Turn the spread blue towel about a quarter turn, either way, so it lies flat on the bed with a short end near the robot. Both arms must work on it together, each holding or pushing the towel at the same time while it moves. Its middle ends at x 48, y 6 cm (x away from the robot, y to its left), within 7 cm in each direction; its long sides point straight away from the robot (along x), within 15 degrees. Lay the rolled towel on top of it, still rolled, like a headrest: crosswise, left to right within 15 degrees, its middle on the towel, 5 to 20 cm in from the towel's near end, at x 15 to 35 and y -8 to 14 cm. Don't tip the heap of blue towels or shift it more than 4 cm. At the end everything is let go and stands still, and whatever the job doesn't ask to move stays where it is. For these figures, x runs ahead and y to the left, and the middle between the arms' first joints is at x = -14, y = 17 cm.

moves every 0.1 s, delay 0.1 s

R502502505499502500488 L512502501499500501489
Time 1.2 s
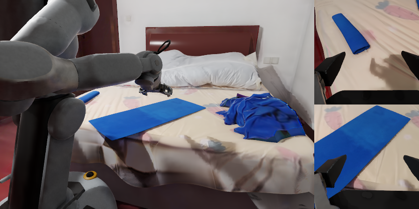C519 R502565462513559580599500484099e437519329 L353570534553558561576500435098e289523403

R505504509498504501489 L524503502499501501489
R504505514498505501481 L535501502499503501482
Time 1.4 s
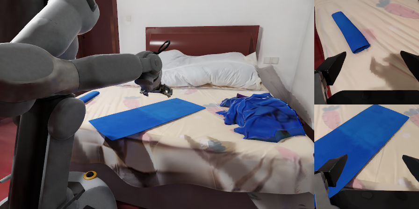C519 R504567463516561578598501479088e438522331 L359572535553560560575500434087e288526406

R505506516498505501487e520507504 L537503503498502502487e487512530
R504506517499505502491e524505503 L539502503499502501492e487512535
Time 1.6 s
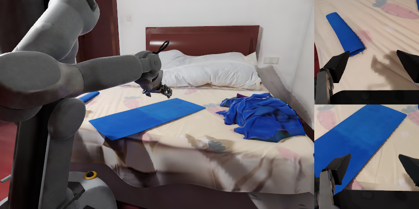C519 R505568466518562577597501476080e441523332 L364573536552562559575500434079e286528411

R501505510499503501500 L527501500
R501506510498503501488 L526503500499502501489
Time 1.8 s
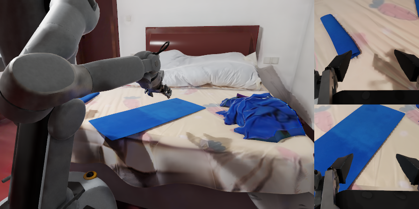C519 R505569468520562576596502473078e444525333 L370573536553562558574500433078e285531416

R505509512497505502489e519508507 L532506503498501502489e476500552
R505508515498506501492e535498502 L539504503498502501492e463488574
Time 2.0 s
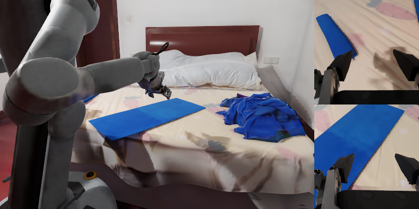C519 R507571470522564574595502469069e448526334 L376574537552563557574500433069e281531426

R502508509498503501500 L525504500499503502500
R500509508498502501488 L524506501499502502489
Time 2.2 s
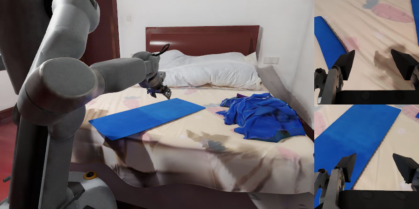C519 R507572473524565572594503467067e454526334 L382575537552564556573500431067e276530438

R506510510498505501489e533496504 L530509502498501502489e493499562
R504512513497506502492e539496507 L535508502498503502492e499500569
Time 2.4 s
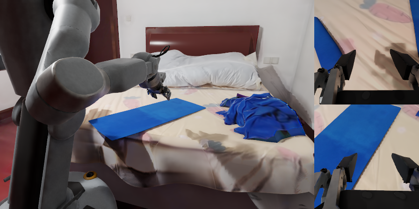C519 R509574474526566570593503462058e460525335 L388576537551566555573500431058e275530449

R502509508498503501500 L523506502
R501509508498503501488 L523506503499501502488
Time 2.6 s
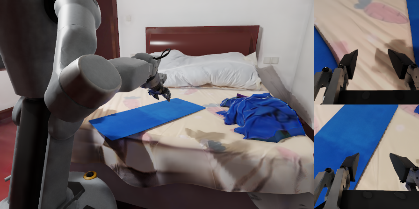C519 R510576477529568568591503459055e466525337 L395578538552567553572500430055e276531461

R505512509497505502489e523505513 L530510503498501503489e516507552
R504512513498505502492e528505516 L535508504499502502492e520507556
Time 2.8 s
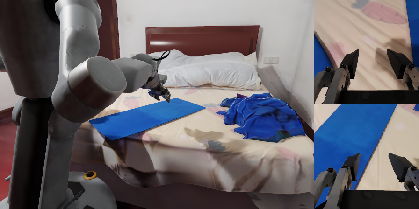C519 R510578478530569566590504456048e469526339 L400579538551569551571500430047e278532469

R503508509498503500500 L522506504
R502509508498503501500 L523507503499501502500
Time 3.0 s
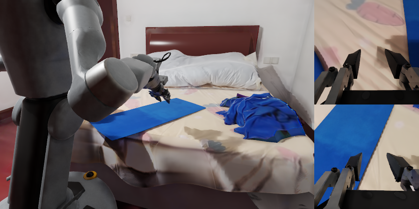C519 R511579480531570564588503453046e473527342 L405580539551569551571500429046e282534477

R504511510498505501500e518508516 L530510503498501503500e526509538
R505514511497506502500e520509519 L535510505499502502500e530507542
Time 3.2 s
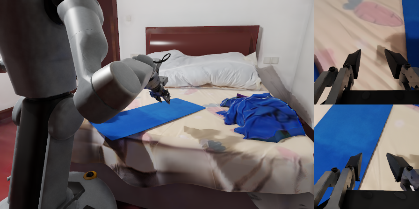C519 R512582482534572561586503449046e477530346 L413583539550572549570500428045e289536486

R502510508498503501500 L522507505
R503509508498504501500 L522508504499501502500
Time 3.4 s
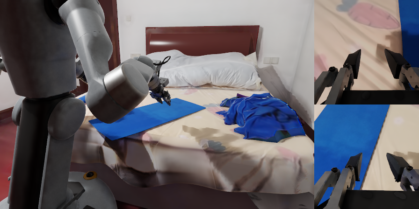C519 R513583484534572560585503447046e478531348 L417584540550572549569501428045e292537490

R505512508497506501500e516507518 L529511503498501502500e530506528
R504513512498506502500e520505520 L535511504498502502500e534504531
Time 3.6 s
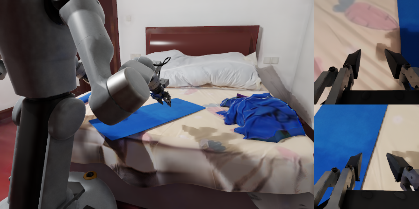C519 R514586485536574557582503443046e481533352 L423586540550573547569500427045e298539495

R503510507498503501500 L521509505
R503511507498503501500 L521509505499501502500
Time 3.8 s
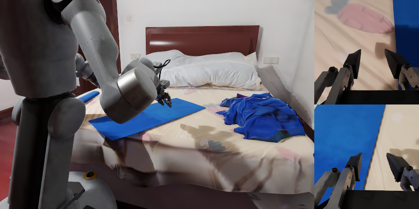C519 R515588487538575554580503440046e483535356 L429588541549574545568500426045e304540500

R504513508497505501500e513506519 L527513504498501503500e531504519
R503515510497506502500e517505522 L534513504498501502500e536502523
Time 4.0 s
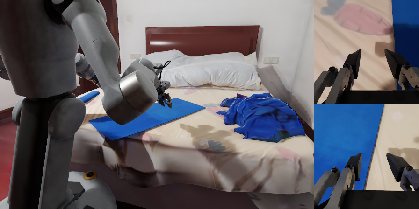C519 R515590488538576552578503438046e485536358 L434590541549576544567500426045e309541503

R504509507498504500500 L521509506
R503510507498504501500 L520511504499500502500
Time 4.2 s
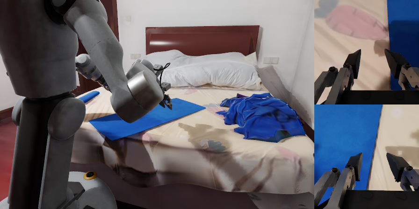C519 R516592490540577549576502435046e487538363 L441592542548576543567500425045e316542506

R503513509498505502500e512504519 L527514504498501503500e531498518
R504515510498506502500e517501522 L533515503498502503500e536494522
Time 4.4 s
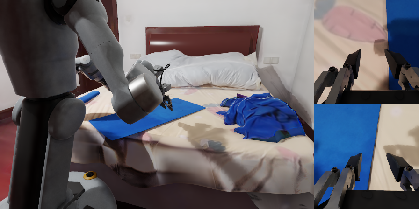C519 R517595492541579546573503431046e490538367 L447595542548578541565499424045e323541510

R505510505498504500500 L520509508
R502512506498504501500 L520512505499500502500
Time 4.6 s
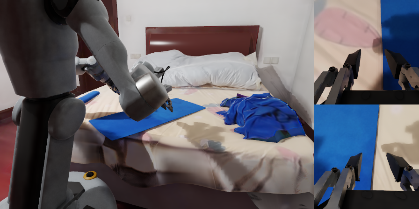C519 R518596493542579544571502430046e491539369 L451596543547578540565500424045e327541512

R502513507497505501500e511502519 L524515504498501502500e527492515
R502513507497504501500e517497519 L525514503498501502500e527487518
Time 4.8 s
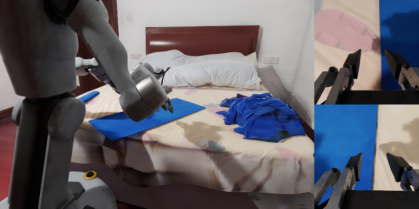C519 R518599494542580541568502427046e492540372 L456599542547580538564499423045e332540514

R505509505498503500500 L518510507
R502507503 L512507503500500501500
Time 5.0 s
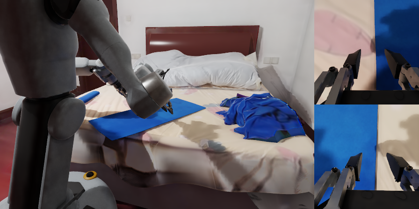C519 R519601496544581539567500425046e494540376 L461601544546580538564500423045e337539516

R501507503499502501500e510495508 L509508502e512487512
R501506503e514492509 L509507503499500501500e513483516
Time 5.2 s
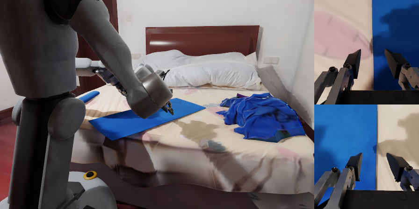C519 R518602496543582539566501425046e496539377 L462602544545581538565499424045e339537518

R504505502499501499500 L509505503
R502505501 L508504502
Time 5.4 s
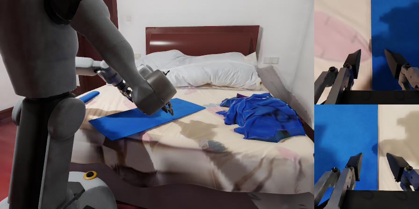C519 R519603497544581538565500424046e497538378 L464603544545581537564500423045e342535520

R501504501499501500500 L506505501e509486511
R500503501e508495506 L505504502e509481515
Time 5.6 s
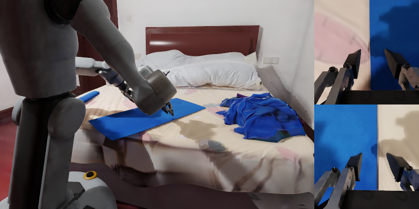C519 R520604497544582537565500424046e498538379 L465604544545581537564499424045e343532522

R500504501500501501500e510493506 L505502504501501501500
R502504500 L505503501
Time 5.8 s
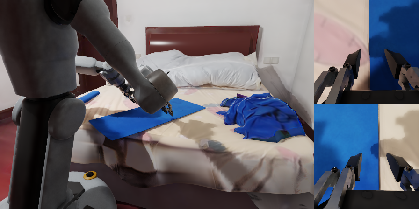C519 R519604497544582537564500423046e499538380 L466604545545581537564500423045e345530524

R501503501499501500500 L505503500
L502502500e505489507
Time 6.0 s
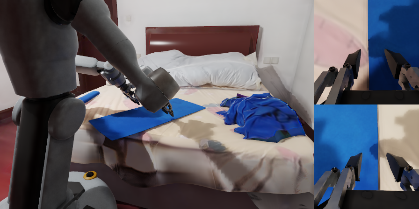C519 R520605497544582536564500423046e499537381 L467605544545582537564500423045e347529525

Re503498502 Le503489508
Re504497501 L500499502
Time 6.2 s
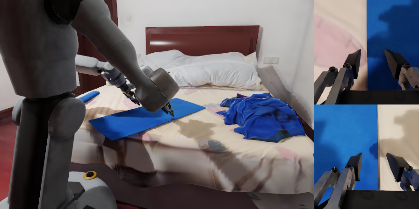C519 R519605498544582536564500423046e500537381 L468605545545581537564500423045e347528525

hold
hold
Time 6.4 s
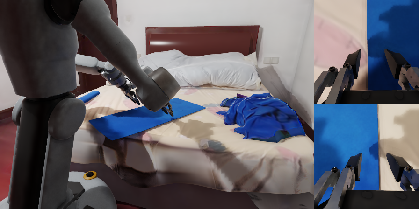C519 R520605498544582536564500423046e500537381 L468605544545582537564500423045e347527526

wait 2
R501505500 L499506501
R502509500 L499510500
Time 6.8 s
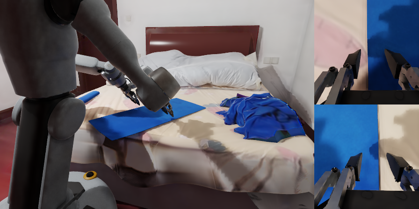C519 R520606498544582536563500423046e500537381 L468606545545581537564500423045e347527526

R502510500 L498511499500499501500
R501509500 L499509498e504494504
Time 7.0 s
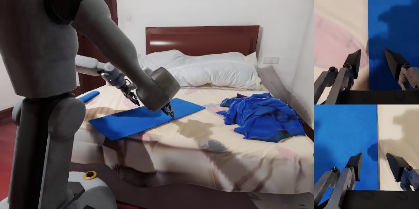C519 R521607497545582536563499423046e500537381 L467608545544582537564500423045e347527526

R499508500 L500507499e504492505
R499507500e503497501 L499505501
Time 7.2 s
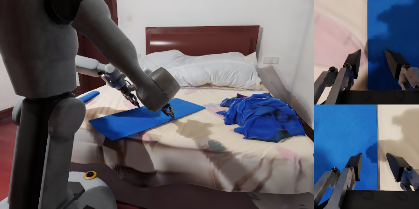C519 R521609497545582536563499423046e500537381 L467609545544582537564500424045e348527526

R498507500e503497501 L500506500
R500506500 L501506499500499499500
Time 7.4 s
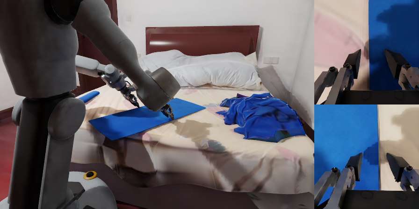C519 R520610497544582536563500423046e500537382 L467610545544582537564500424045e348526526

R500505501 L500506499
R500503501500499500460 L500504498500500500460e503495503
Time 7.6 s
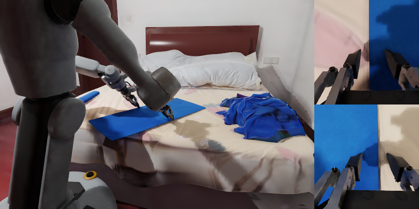C519 R521611497545582536563499423046e501537382 L467611545544581538565500424045e349526526

R499501501500499500460 L501501499500500500460e504493504
R499501499500500500466 L499501501500500501467
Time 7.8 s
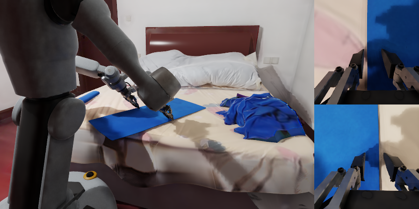C519 R521611498544582536564500423015e501537382 L467611544544581538565500424014e349526527

R499501499500500500485 L499501500500500501487
R500501499500500500491 L499501501500500501492
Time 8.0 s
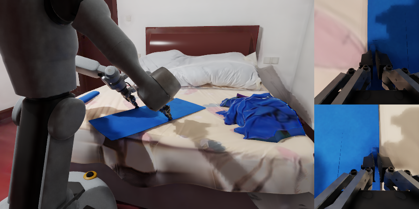C519 R521611498544582536564500423009e501537382 L467612544544582537565500424009e349525527

R500500500500500500491 L499500501500500500492
R500500500500500500491 L499500501500500500492
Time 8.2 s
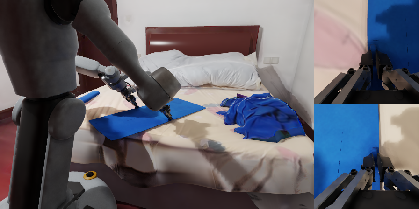C519 R520611498544582536564500423009e501537382 L467612544544582537565500424009e349525527

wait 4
R500496505500499500506 L498496503500499500506
R500492510500497500500 L496492505500497500500
R502493524500494500500 L492493512500494500500
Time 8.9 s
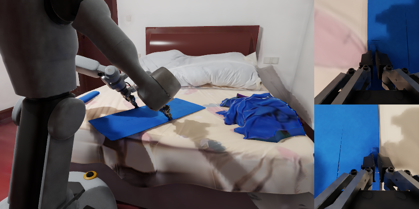C519 R520610499543582537565500424009e501537383 L466611545543582538566500425009e349525527

R503496534500492500500 L490496517500492500500
R502499523500495500500 L493498512501494500500
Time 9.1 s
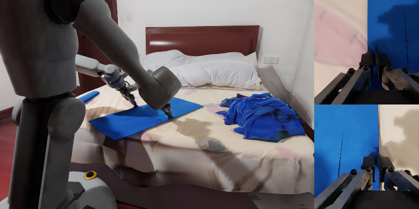C519 R521609506541582540570500429009e502537386 L464610549541582540570500429009e348525527

R502500522500495500500e509495517 L493500511500494500500
R502501531500492500500e512494523 L490500514500492499500
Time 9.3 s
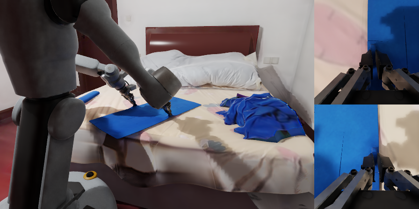C519 R520610510539582541572500431009e503537390 L462610550539582542573501431009e347525527

R504499534500491499500 L491499517500491499500
R503500533500492499500 L491500515500491500500
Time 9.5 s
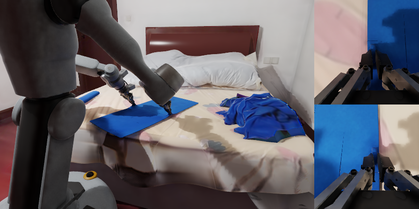C519 R521609517536582544577500436009e505536395 L460610554537582545577500436009e347525527

R502501535500492500500 L491500516500491500500
R502500533500492500500e512490528 L491500515500491500500
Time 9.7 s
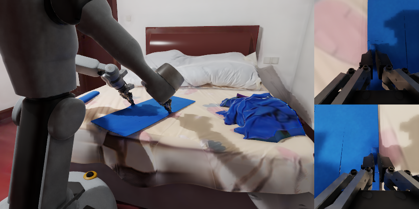C519 R521609525534582546581500441009e506536400 L458610557533582547581500441009e347526526

R502500530500493500500e514486527 L492499514500492499500
R503500526499493499500 L494499512500493499500
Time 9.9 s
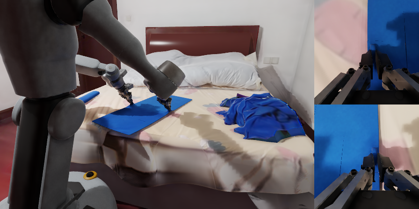C519 R520609531531582548584501446009e508534405 L456610560531582549584500446009e346526526

R502500523499495499500 L495499510500494500500
R501500520500496500500 L496500509500495500500
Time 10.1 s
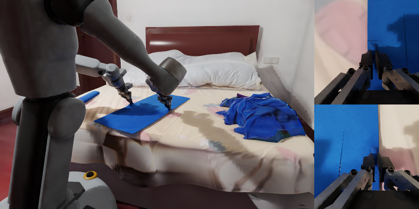C519 R520609536529582549586500449009e509533409 L455610562529582550587500450009e346527526

R502500514500497500500e510486515 L497500506500496500500
R502501511500498499500e512483514 L498501505500497500500
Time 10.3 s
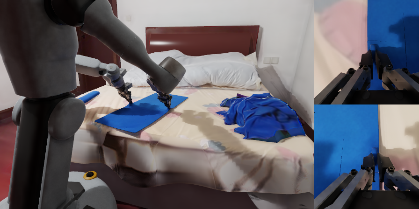C519 R520610539527582550587501451009e510531413 L454610564527582551588501452009e347527526

R503501509500497499500 L499502504499497499500
R503502507 L499502503e500506496
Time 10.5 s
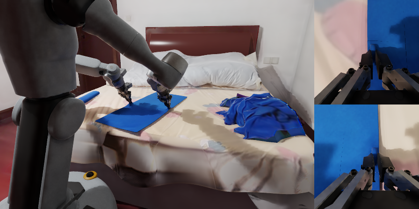C519 R520610541527582551588500453010e511529415 L453610564526582551589500454009e347527526

R503501506500499499500 L500501502500498500500
R502501507500499499500e507489510 L499502502
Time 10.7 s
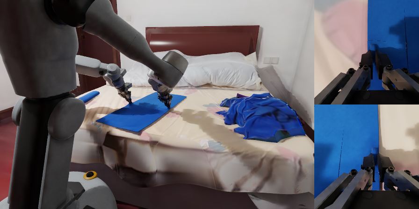C519 R520610543526582551589500454010e512527417 L453610565526582551589500455009e347528525

R501501507500498500500e509486511 L499502503500498500500
R503500506 L499502503
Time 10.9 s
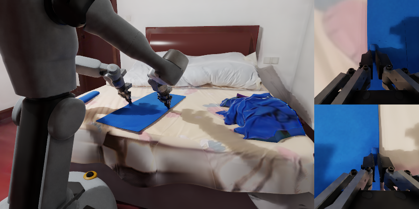C519 R520611544525582551589500455010e513526418 L453611565525582552590500456009e347528525

R503500504
R502500502
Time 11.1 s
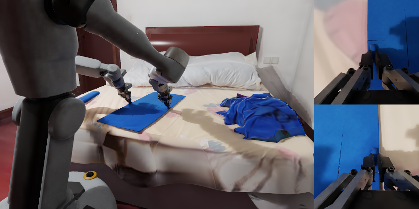C519 R520611544525582551590500456010e513525419 L453611566525582552590500456009e347529525

R502499502e503494504
R502499501e503494503
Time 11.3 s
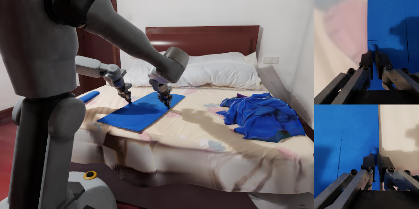C519 R520611545525582551590500456010e514524420 L452611566525582552590500456009e347529525

R503498500
R503498500
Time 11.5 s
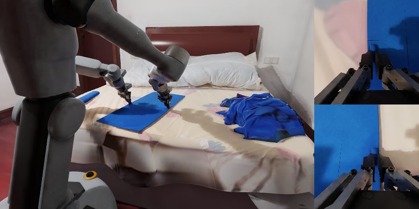C519 R520611545525582551590500456010e514524420 L453611566525582552590500457009e347529525

R502498500
R502499500
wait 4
R500500500500500500525 L499500500500499500525
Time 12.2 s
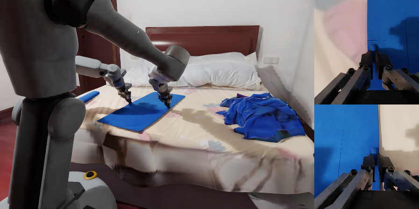C519 R520611545525582551590500455010e514524420 L453611566525582552590500456009e347529525

R500500500500500500525 L499500501500499500525
R499500500500499500518 L500500500500500500518
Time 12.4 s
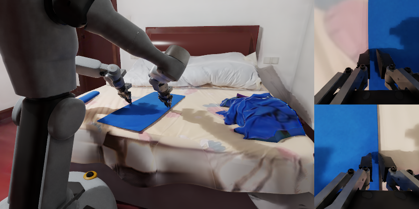C519 R521611544526582551589500455029e514524420 L452611566524582552590500457029e347529525

R498500501500499500505 L501499499500500500505
R498500501
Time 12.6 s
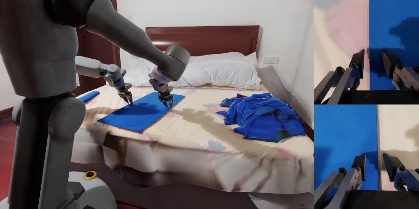C519 R521610545526582551590500455033e514524419 L452611566524582552590500457033e347529525

R498500501
hold
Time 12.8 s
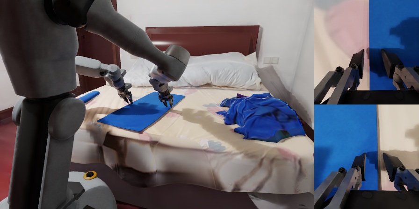C519 R521610545526582551590500455033e514524419 L452611566524582552590500457033e347529525

R498493499 L496489501
R499485498 L492479503
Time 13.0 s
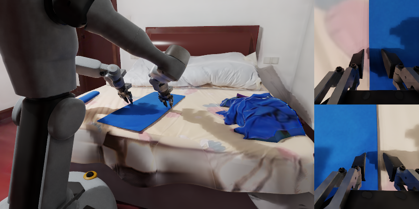C519 R521610544526582551590500456033e515523419 L452610566524582552590500457033e346528525

R501474492 L476470510501498499517
R503468486 L462468512500497499517
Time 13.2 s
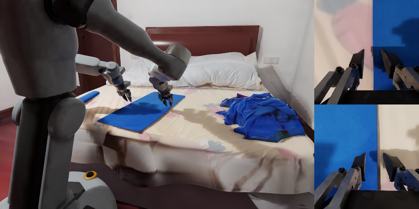C519 R521606543526582551590500456033e516521417 L447604568524582553591500459038e341526526

R502472484500500500517e515477484 L461477512500497500528
R500479484500500500517e514477486 L469483509500497500519e470499496
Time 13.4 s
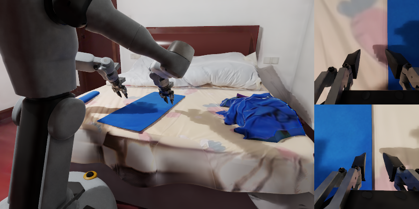C519 R522600539525582551589500455037e518518414 L438599571522582554592500462054e334524527

R501483483500499499512 L470489506500497500511e472501493
R499490488 L480494505
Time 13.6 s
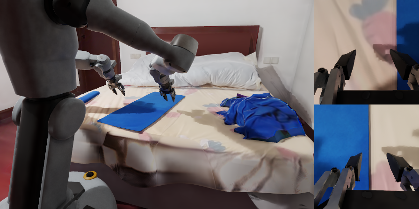C519 R522596536526582551590499455049e521514411 L432597573521582554593500464065e329523526

R500491487501500500517 L480495506500499500517
R500490483501500501517 L473494507500498499517
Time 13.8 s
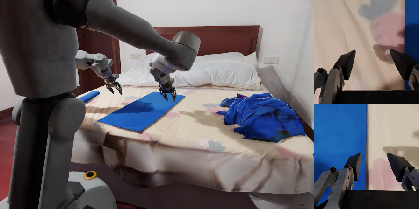C519 R522595534526582551590499456054e522512408 L428596573520582554593500464070e324522525

R503489479500500500512e509480482 L464494511500496500512
R500491487e507482491 L480497504
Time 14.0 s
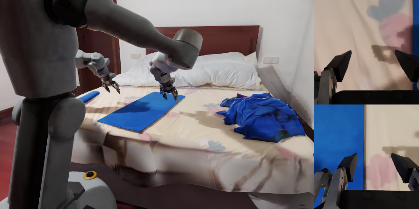C519 R523593529526582551589500455065e523509405 L420595576518582555595501468082e319521525

R500493486500499500517 L481497505500499499517
R500493482500500501517 L473497507500498499517
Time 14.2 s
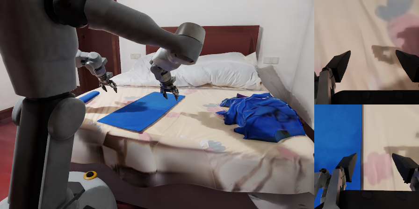C519 R523591527526582551590499456070e524506402 L417594577519582555595500468087e315519524

R502492478500500500512 L464497512500496500512e474497489
R499494486 L481498505e485501492
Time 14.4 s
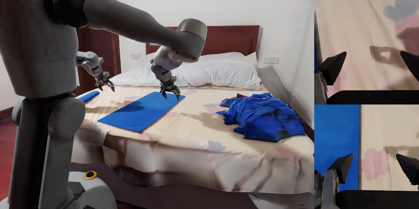C519 R524590522526582551590499455081e525504399 L409593580517582555596500471098e311519522

R500495485500500500517 L479500505500498500500
R501494481500500501517 L472500508500498500500
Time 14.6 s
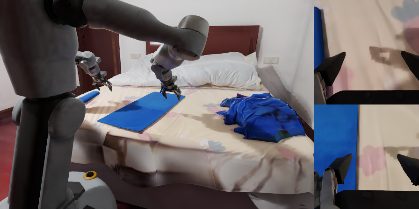C519 R524589520526582551590499456086e525502396 L406593580517582555596500472098e307518520

R502493477500500501512 L464500512500497500500
R500495486 L479500506
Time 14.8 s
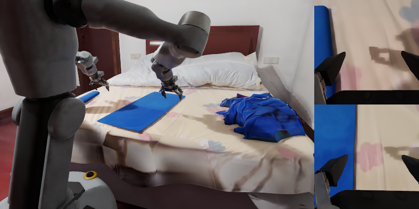C519 R526587514526582551590499455097e525499392 L397593584515582556597500475098e302516519

R499497485 L480501505500498500500
R500496481 L473502507500497500500e483498489
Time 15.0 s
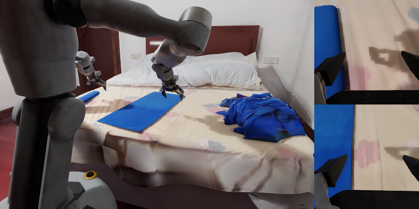C519 R525587513525582551590500456097e525497389 L395593584515582556597500475098e299515517

R503496476 L464502512500496500500e479496486
R500498485 L478502506
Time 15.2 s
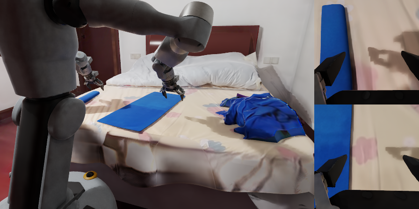C519 R527586508526582551589500455097e525495386 L387594586513582556598500478098e296514515

R499499488 L477503507500498500500
R499499489 L475505508500498500500
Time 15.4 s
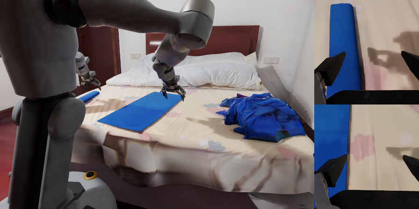C519 R527586505525582551590500456097e525493383 L382595588512582556598499479098e292512513

R501499488 L471505510500497501500
R500500490 L478504507500497500500
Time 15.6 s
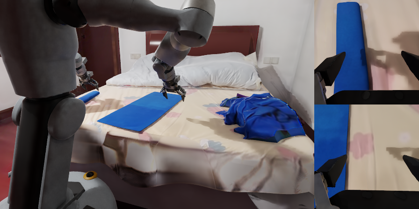C519 R527586503525582551590500455097e525492382 L378595589511582557598500481098e291511512

R499500494 L486503505
R499500495 L488503504
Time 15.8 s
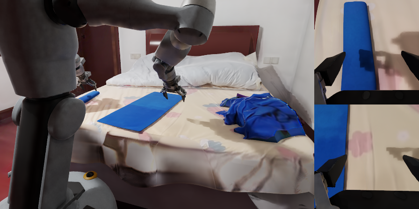C519 R527586502525582551590500455097e524491381 L375596590510582557598500482098e289510511

R499500496 L489503504500499500500
R500500496 L488503504
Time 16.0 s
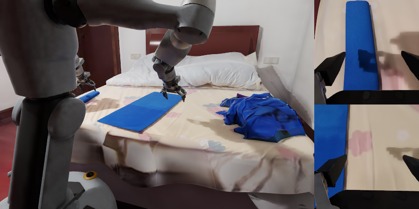C519 R527585501525582551590500456097e524490380 L373596591510582557599500483098e288510511

R499500497 L491503503
R499500498 L492503503500499500500e498503496
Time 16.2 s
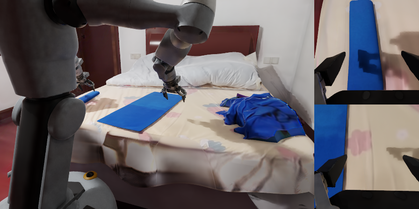C519 R527585501525582551590500456097e524490380 L371597591510582557599500483098e288510510

R499500498 L492503503e498504496
R499500498 L493503502
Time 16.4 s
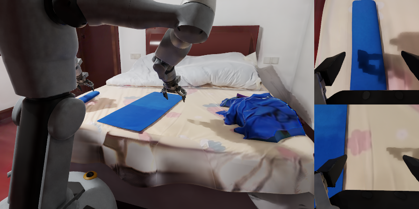C519 R527585501525582551590500456097e524490380 L370597592510582557599499484098e287510509

R499500497 L493502502500499501500
R499500498 L494502503
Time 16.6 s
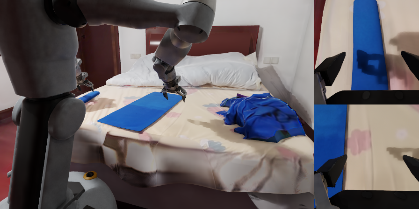C519 R527585500525582551590500456097e524489379 L369598592509582557599500484098e287510509

L496501502
L498501501
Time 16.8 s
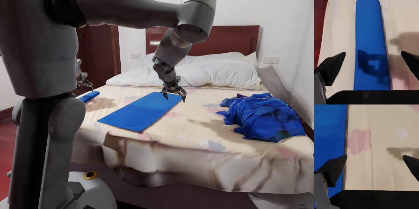C519 R527585500525582551590500456097e524489379 L368598592509582557599500485098e287510509

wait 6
L500509500
L500517499
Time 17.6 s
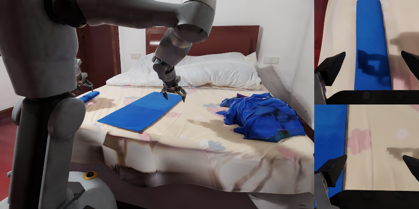C519 R527585500525582551590500456097e524489379 L368599593509581557599500484098e287511509

L499515498
L498513498
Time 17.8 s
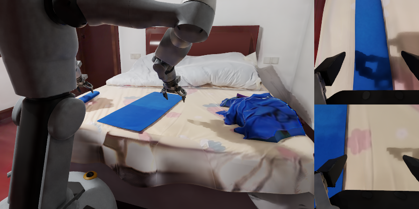C519 R527585500525582551590500456097e524489379 L368602592509582557599500484098e288512509

L500513500500499499500
L500515498
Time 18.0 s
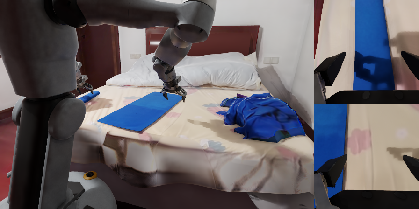C519 R527585500525582551590500456097e524489379 L368604592509582557599500485098e288513509

L499512499
L499508500
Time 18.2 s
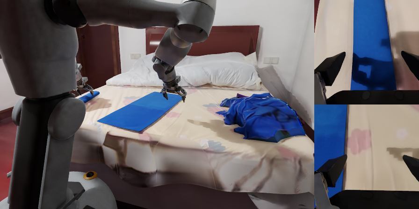C519 R527585500525582551590500456097e524489379 L368607592509582557599500485098e289514509

L500508500
L500508499
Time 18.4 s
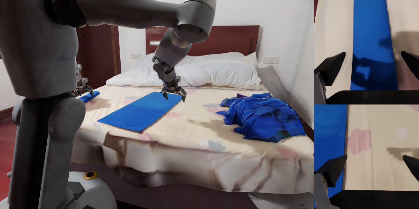C519 R527585500525582551590500456097e524489379 L368608593509582557599500485098e289514509

L500508499
L500507499
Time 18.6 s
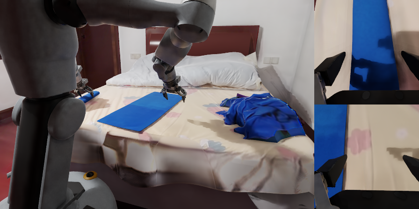C519 R527585500525582551590500456097e524489379 L368610592509582557599500485098e289514509

L500505499
L499503499500500500460
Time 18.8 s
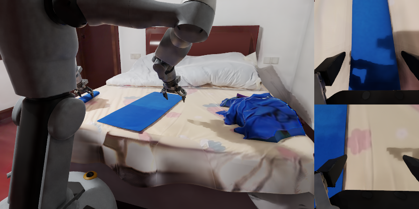C519 R527585500525582551590500456097e524489379 L368610592509582557599500485098e289515509

L500502500500500500460
L500501500500500500460e501505498
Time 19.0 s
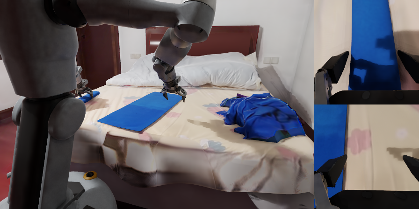C519 R527585500525582551590500456097e524489379 L368611593509582557599500485065e289515509

L500501499500500500460
L500502498500499500460
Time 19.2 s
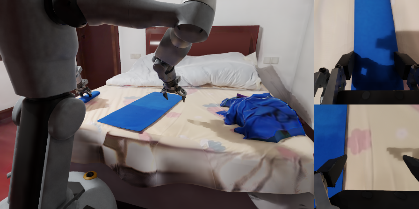C519 R527585500525582551590500456097e524489379 L368610593509581557599499485061e289516508

L500501499500500501460
L500501498500500501460
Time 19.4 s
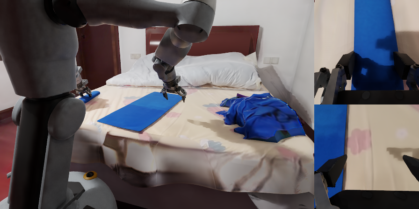C519 R527585500525582551590500456097e524489379 L368610593509581558599500486061e290516508

L500501498
hold
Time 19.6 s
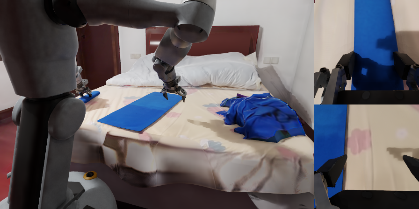C519 R527585500525582551590500456097e524489379 L368610593508581558599500486061e290516508

hold
hold
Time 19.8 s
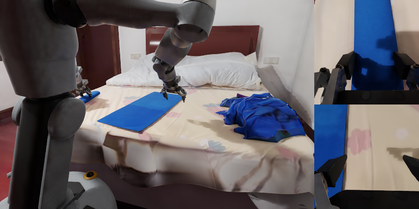C519 R527585500525582551590500456097e524489379 L368610593508581558599500486061e290516508

hold
L504493496499501500508
L507484493
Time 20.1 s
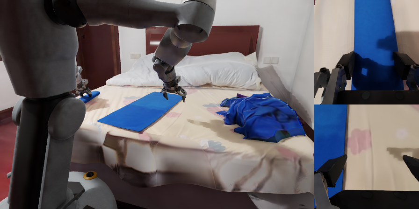C519 R527585500525582551590500456097e524489379 L368610591508582557599501485061e289516508

L519475486501509499500
L529470482502517499500
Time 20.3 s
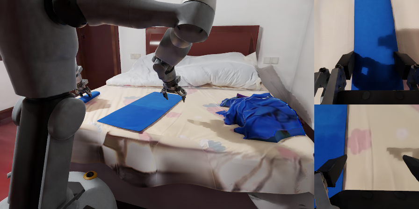C519 R527585500525582551590500456097e524489379 L370607588510582556598501481062e288514508

L532476478501518499500
L531481478501516498500
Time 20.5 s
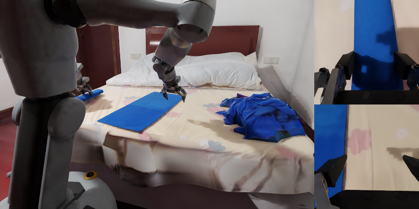C519 R527585500525582551590500456097e524489379 L376603583518582554595501468062e286512507

L523485484501512499500
L522487484501512499500
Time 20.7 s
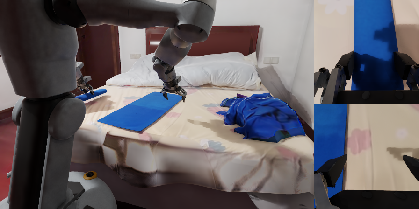C519 R527585500525582551590500456097e524489379 L381601578523582552591500459062e286511507

L527487482501514499500
L523489484501512499500
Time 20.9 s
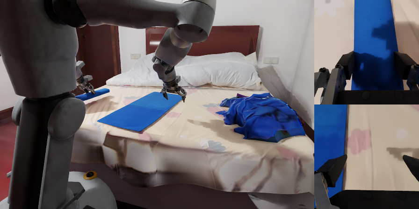C519 R527585500525582551590500456097e524489379 L386599574528582549587500450062e285510507

L524489484501512499500
L526490480501514499500
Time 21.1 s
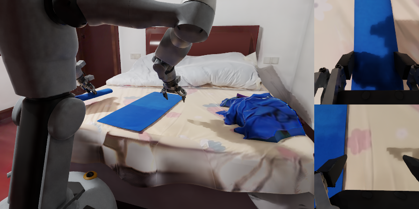C519 R527585500525582551590500456097e524489379 L390598570532582547582500443062e285510508

L524491484501512499500
L524492483501512499500
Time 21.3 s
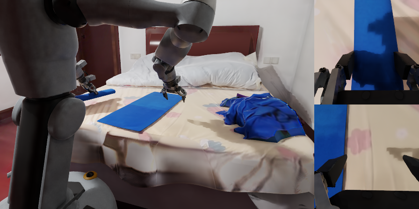C519 R527585500525582551590500456097e524489379 L395597566537582543576500435062e286510508

L527491481501514499500
L524492483501512499500
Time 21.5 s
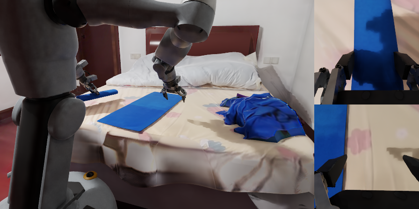C519 R527585500525582551590500456097e524489379 L401597561542582539568500427062e287510509

L524493483501512499500
L526494480501514499500e508493511
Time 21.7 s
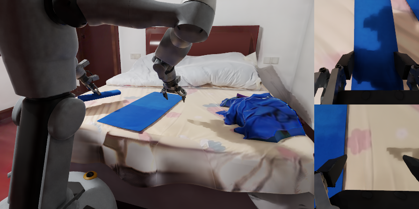C519 R527585500525582551590500456097e524489379 L404596558544582536563500422062e288510510

L524493483501512499500e508491513
L523493485501512499500
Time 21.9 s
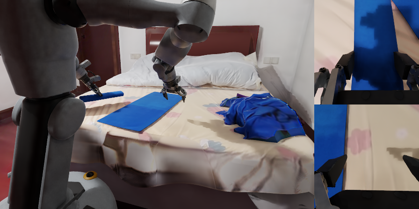C519 R527585500525582551590500456097e524489379 L409596553547582531555500417062e290509512

L527494481501514499500
L523495483501512499500
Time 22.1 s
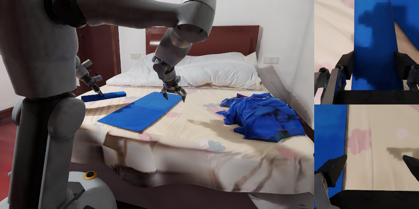C519 R527585500525582551590500456097e524489379 L414596548551582526547500411062e291509514

L522495484501512499500
L525496482501513500500e516492516
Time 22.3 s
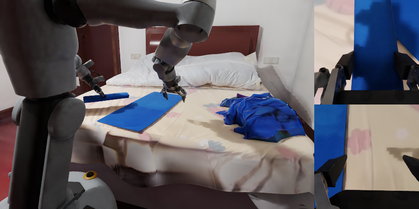C519 R527585500525582551590500456097e524489379 L418595544553582522539500408062e294509516

L523496484500511500500e517490517
L522496486501512499500
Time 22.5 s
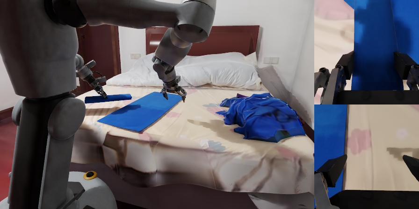C519 R527585500525582551590500456097e524489379 L423596539554582516530499405062e297508519

L525498484501514499500
L522498485500511499500
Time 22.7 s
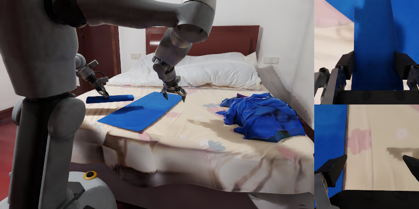C519 R527585500525582551590500456097e524489379 L428596535556582511520499402062e300508521

L522498487501511499500e521490516
L524500483502513500500e526488519
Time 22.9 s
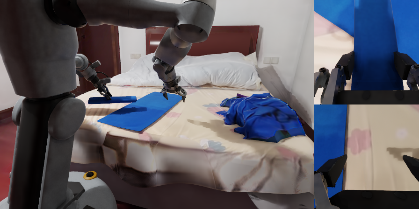C519 R527585500525582551590500456097e524489379 L431596531557582506512499401062e305507524

L523498486502512500500
L522499486501512499500
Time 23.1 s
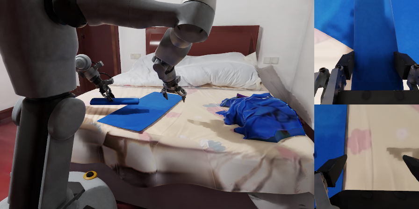C519 R527585500525582551590500456097e524489379 L437597526557582501502499400062e310505527

L525501484501513499500
L522501486500511499500e527490514
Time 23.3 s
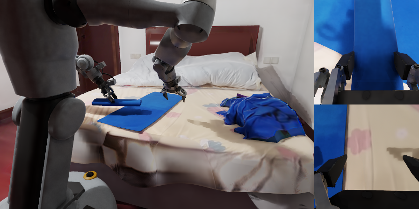C519 R527585500525582551590500456097e524489379 L441598522557582495493499400062e315505530

L522502487501511499500e529487514
L524504486502514500500
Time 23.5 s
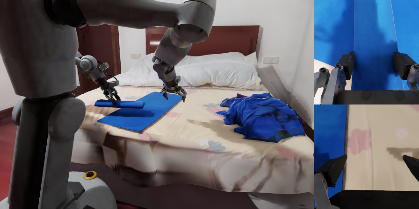C519 R527585500525582551590500456097e524489379 L445599519557582491485499401062e321503532

L522502486501512499500
L521504489501511499500
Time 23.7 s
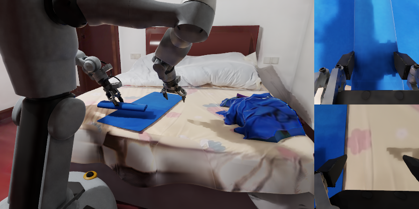C519 R527585500525582551590500456097e524489379 L451600513555582484473499404062e328503535

L521507488501512500500
L522505488500511499500e532494506
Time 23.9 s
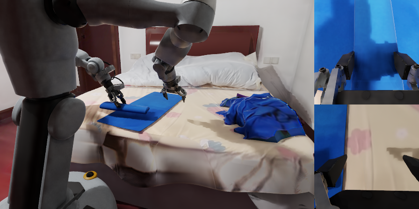C519 R527585500525582551590500456097e524489379 L454602509554582480466499406062e333503535

L513502498501505499500e520491505
L509504501501503500500
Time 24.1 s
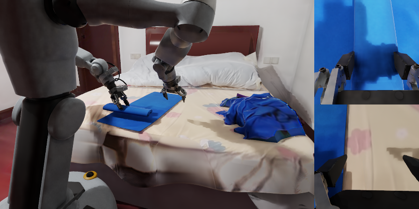C519 R527585500525582551590500456097e524489379 L456603508553582477461499408062e338502536

L510504497501503499500
L510504497501503499500
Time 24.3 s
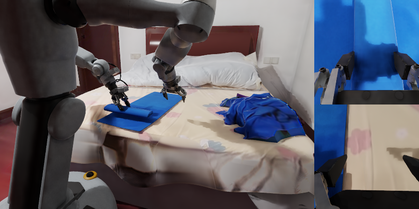C519 R527585500525582551590500456097e524489379 L459605506552582476459499409062e341502537

L508504498501503500500
L508502499
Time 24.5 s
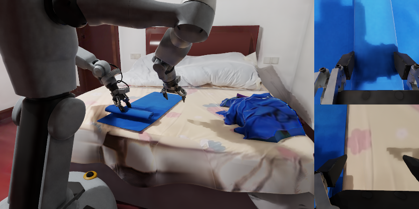C519 R527585500525582551590500456097e524489379 L460606505551582475457500410062e343503537

L505499501
L504500502e506494502
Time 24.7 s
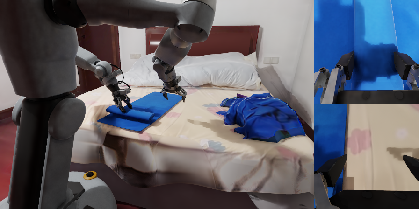C519 R527585500525582551590500456097e524489379 L460606504551582475457499410062e344503537

L505502502e507494502
L505502502
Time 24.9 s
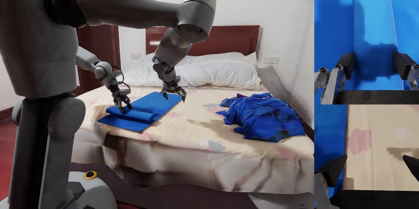C519 R527585500525582551590500456097e524489379 L461608504551582475457499410062e346502537

L505502502
L505501502
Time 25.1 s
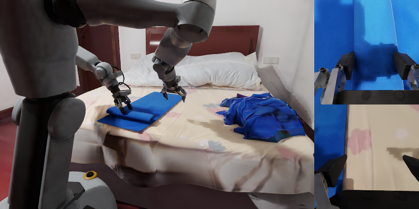C519 R527585500525582551590500456097e524489379 L461608504551582475457500410062e346502537

L504499502
L503497504
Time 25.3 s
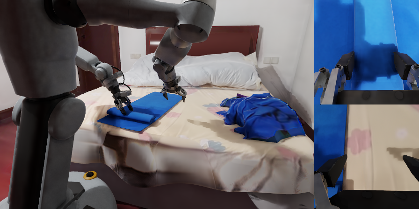C519 R527585500525582551590500456097e524489379 L461609503551582475457499410062e347503537

L503497503
L503497503
L503497503
L502497503
L502498502
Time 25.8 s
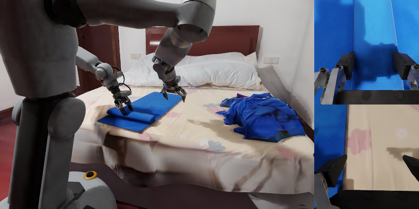C519 R527585500525582551590500456097e524489379 L462608504551582475457500410062e347503537

L501498501
L501499501
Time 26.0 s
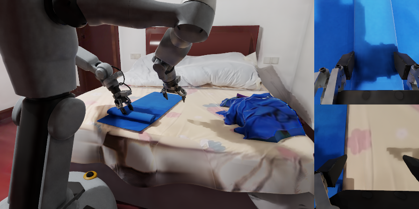C519 R527585500525582551590500456097e524489379 L462608504552582475457500410062e347503537

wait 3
L500500500500500500525
L500500500500500500525
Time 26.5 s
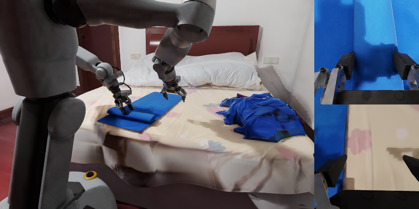C519 R527585500525582551590500456097e524489379 L462608504552582475457500410068e347503537

L500500500500500500517
hold
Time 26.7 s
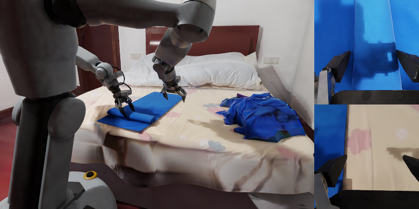C519 R527585500525582551590500456097e524489379 L462608504552582475457500410085e347503537

hold
hold
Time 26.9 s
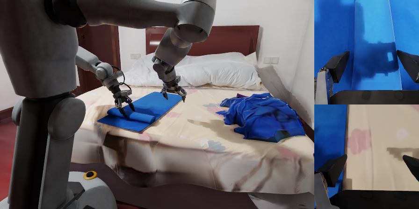C519 R527585500525582551590500456097e524489379 L462608504552582475457500410085e346502537

hold
L496489502
L492478504
L482465508499501500507
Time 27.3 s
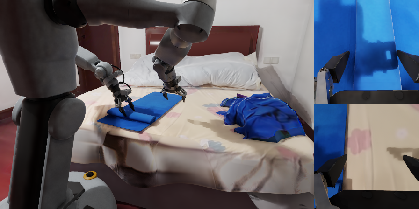C519 R527585500525582551590500456097e524489379 L460604506552582476457501410085e344499537

L474457509499501500507
L468456513500500500508
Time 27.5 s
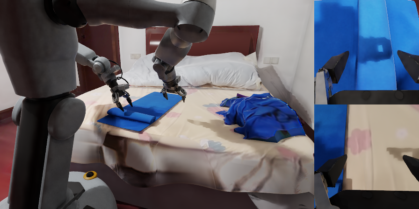C519 R527585500525582551590500456097e524489379 L455596509552582476457500410091e337494538

L466458510499501499505
L469468509499501500506
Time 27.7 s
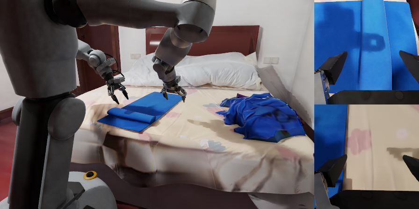C519 R527585500525582551590500456097e524489379 L448587512552582475457500410094e329488537

L475475508
L486488501
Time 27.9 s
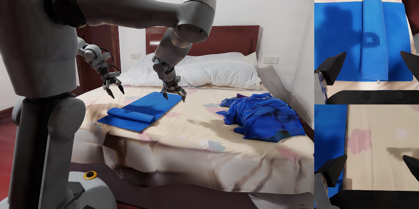C519 R527585500525582551590500456097e524489379 L443581514552581475457500410097e323484536

L494497499
L497502496
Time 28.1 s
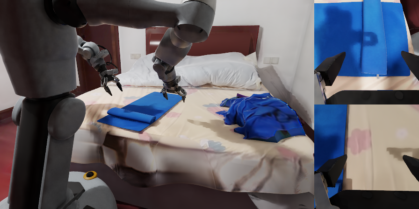C519 R527585500525582551590500456097e524489379 L442580515552581475457500410098e321483536

L498502497
L498501497
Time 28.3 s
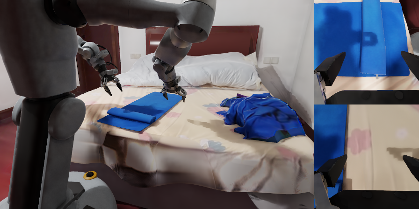C519 R527585500525582551590500456097e524489379 L442580515552582475457500410098e321483536

L498501497
L499501498
hold
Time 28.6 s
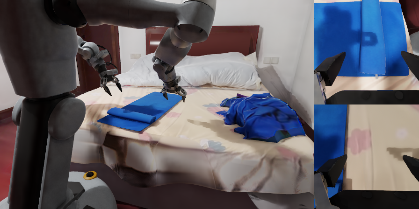C519 R527585500525582551590500456097e524489379 L442580514552582475456500410098e321483536

hold
hold
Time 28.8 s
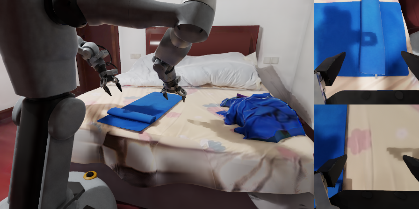C519 R527585500525582551590500456097e524489379 L442580514552582475456500410098e321483536

hold
hold
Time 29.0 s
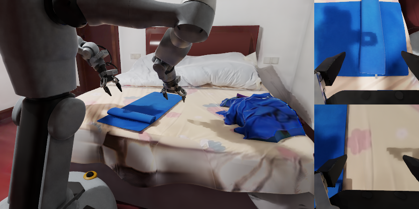C519 R527585500525582551590500456097e524489379 L442580514552582475456500410098e321483536

hold
hold
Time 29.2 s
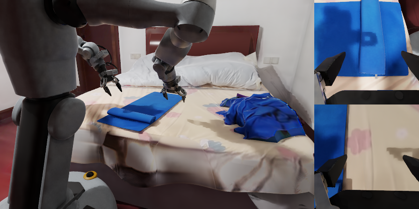C519 R527585500525582551590500456097e524489379 L442580514552582475456500410098e321483536

hold
hold
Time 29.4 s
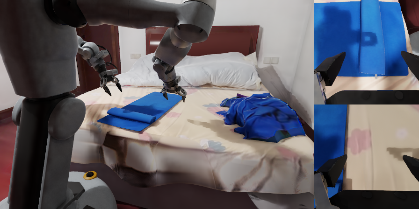C519 R527585500525582551590500456097e524489379 L442580514552582475456500410098e321483536

hold
hold
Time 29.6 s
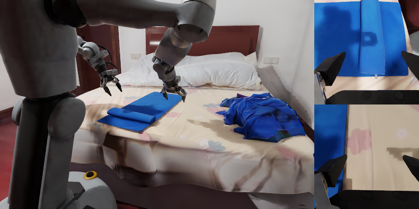C519 R527585500525582551590500456097e524489379 L442580514552582475456500410098e321483536

hold
hold
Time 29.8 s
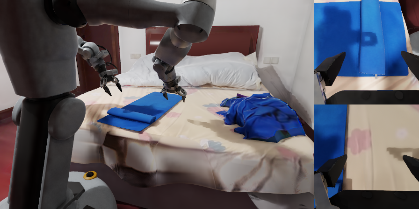C519 R527585500525582551590500456097e524489379 L442580514552582475456500410098e321483536

done
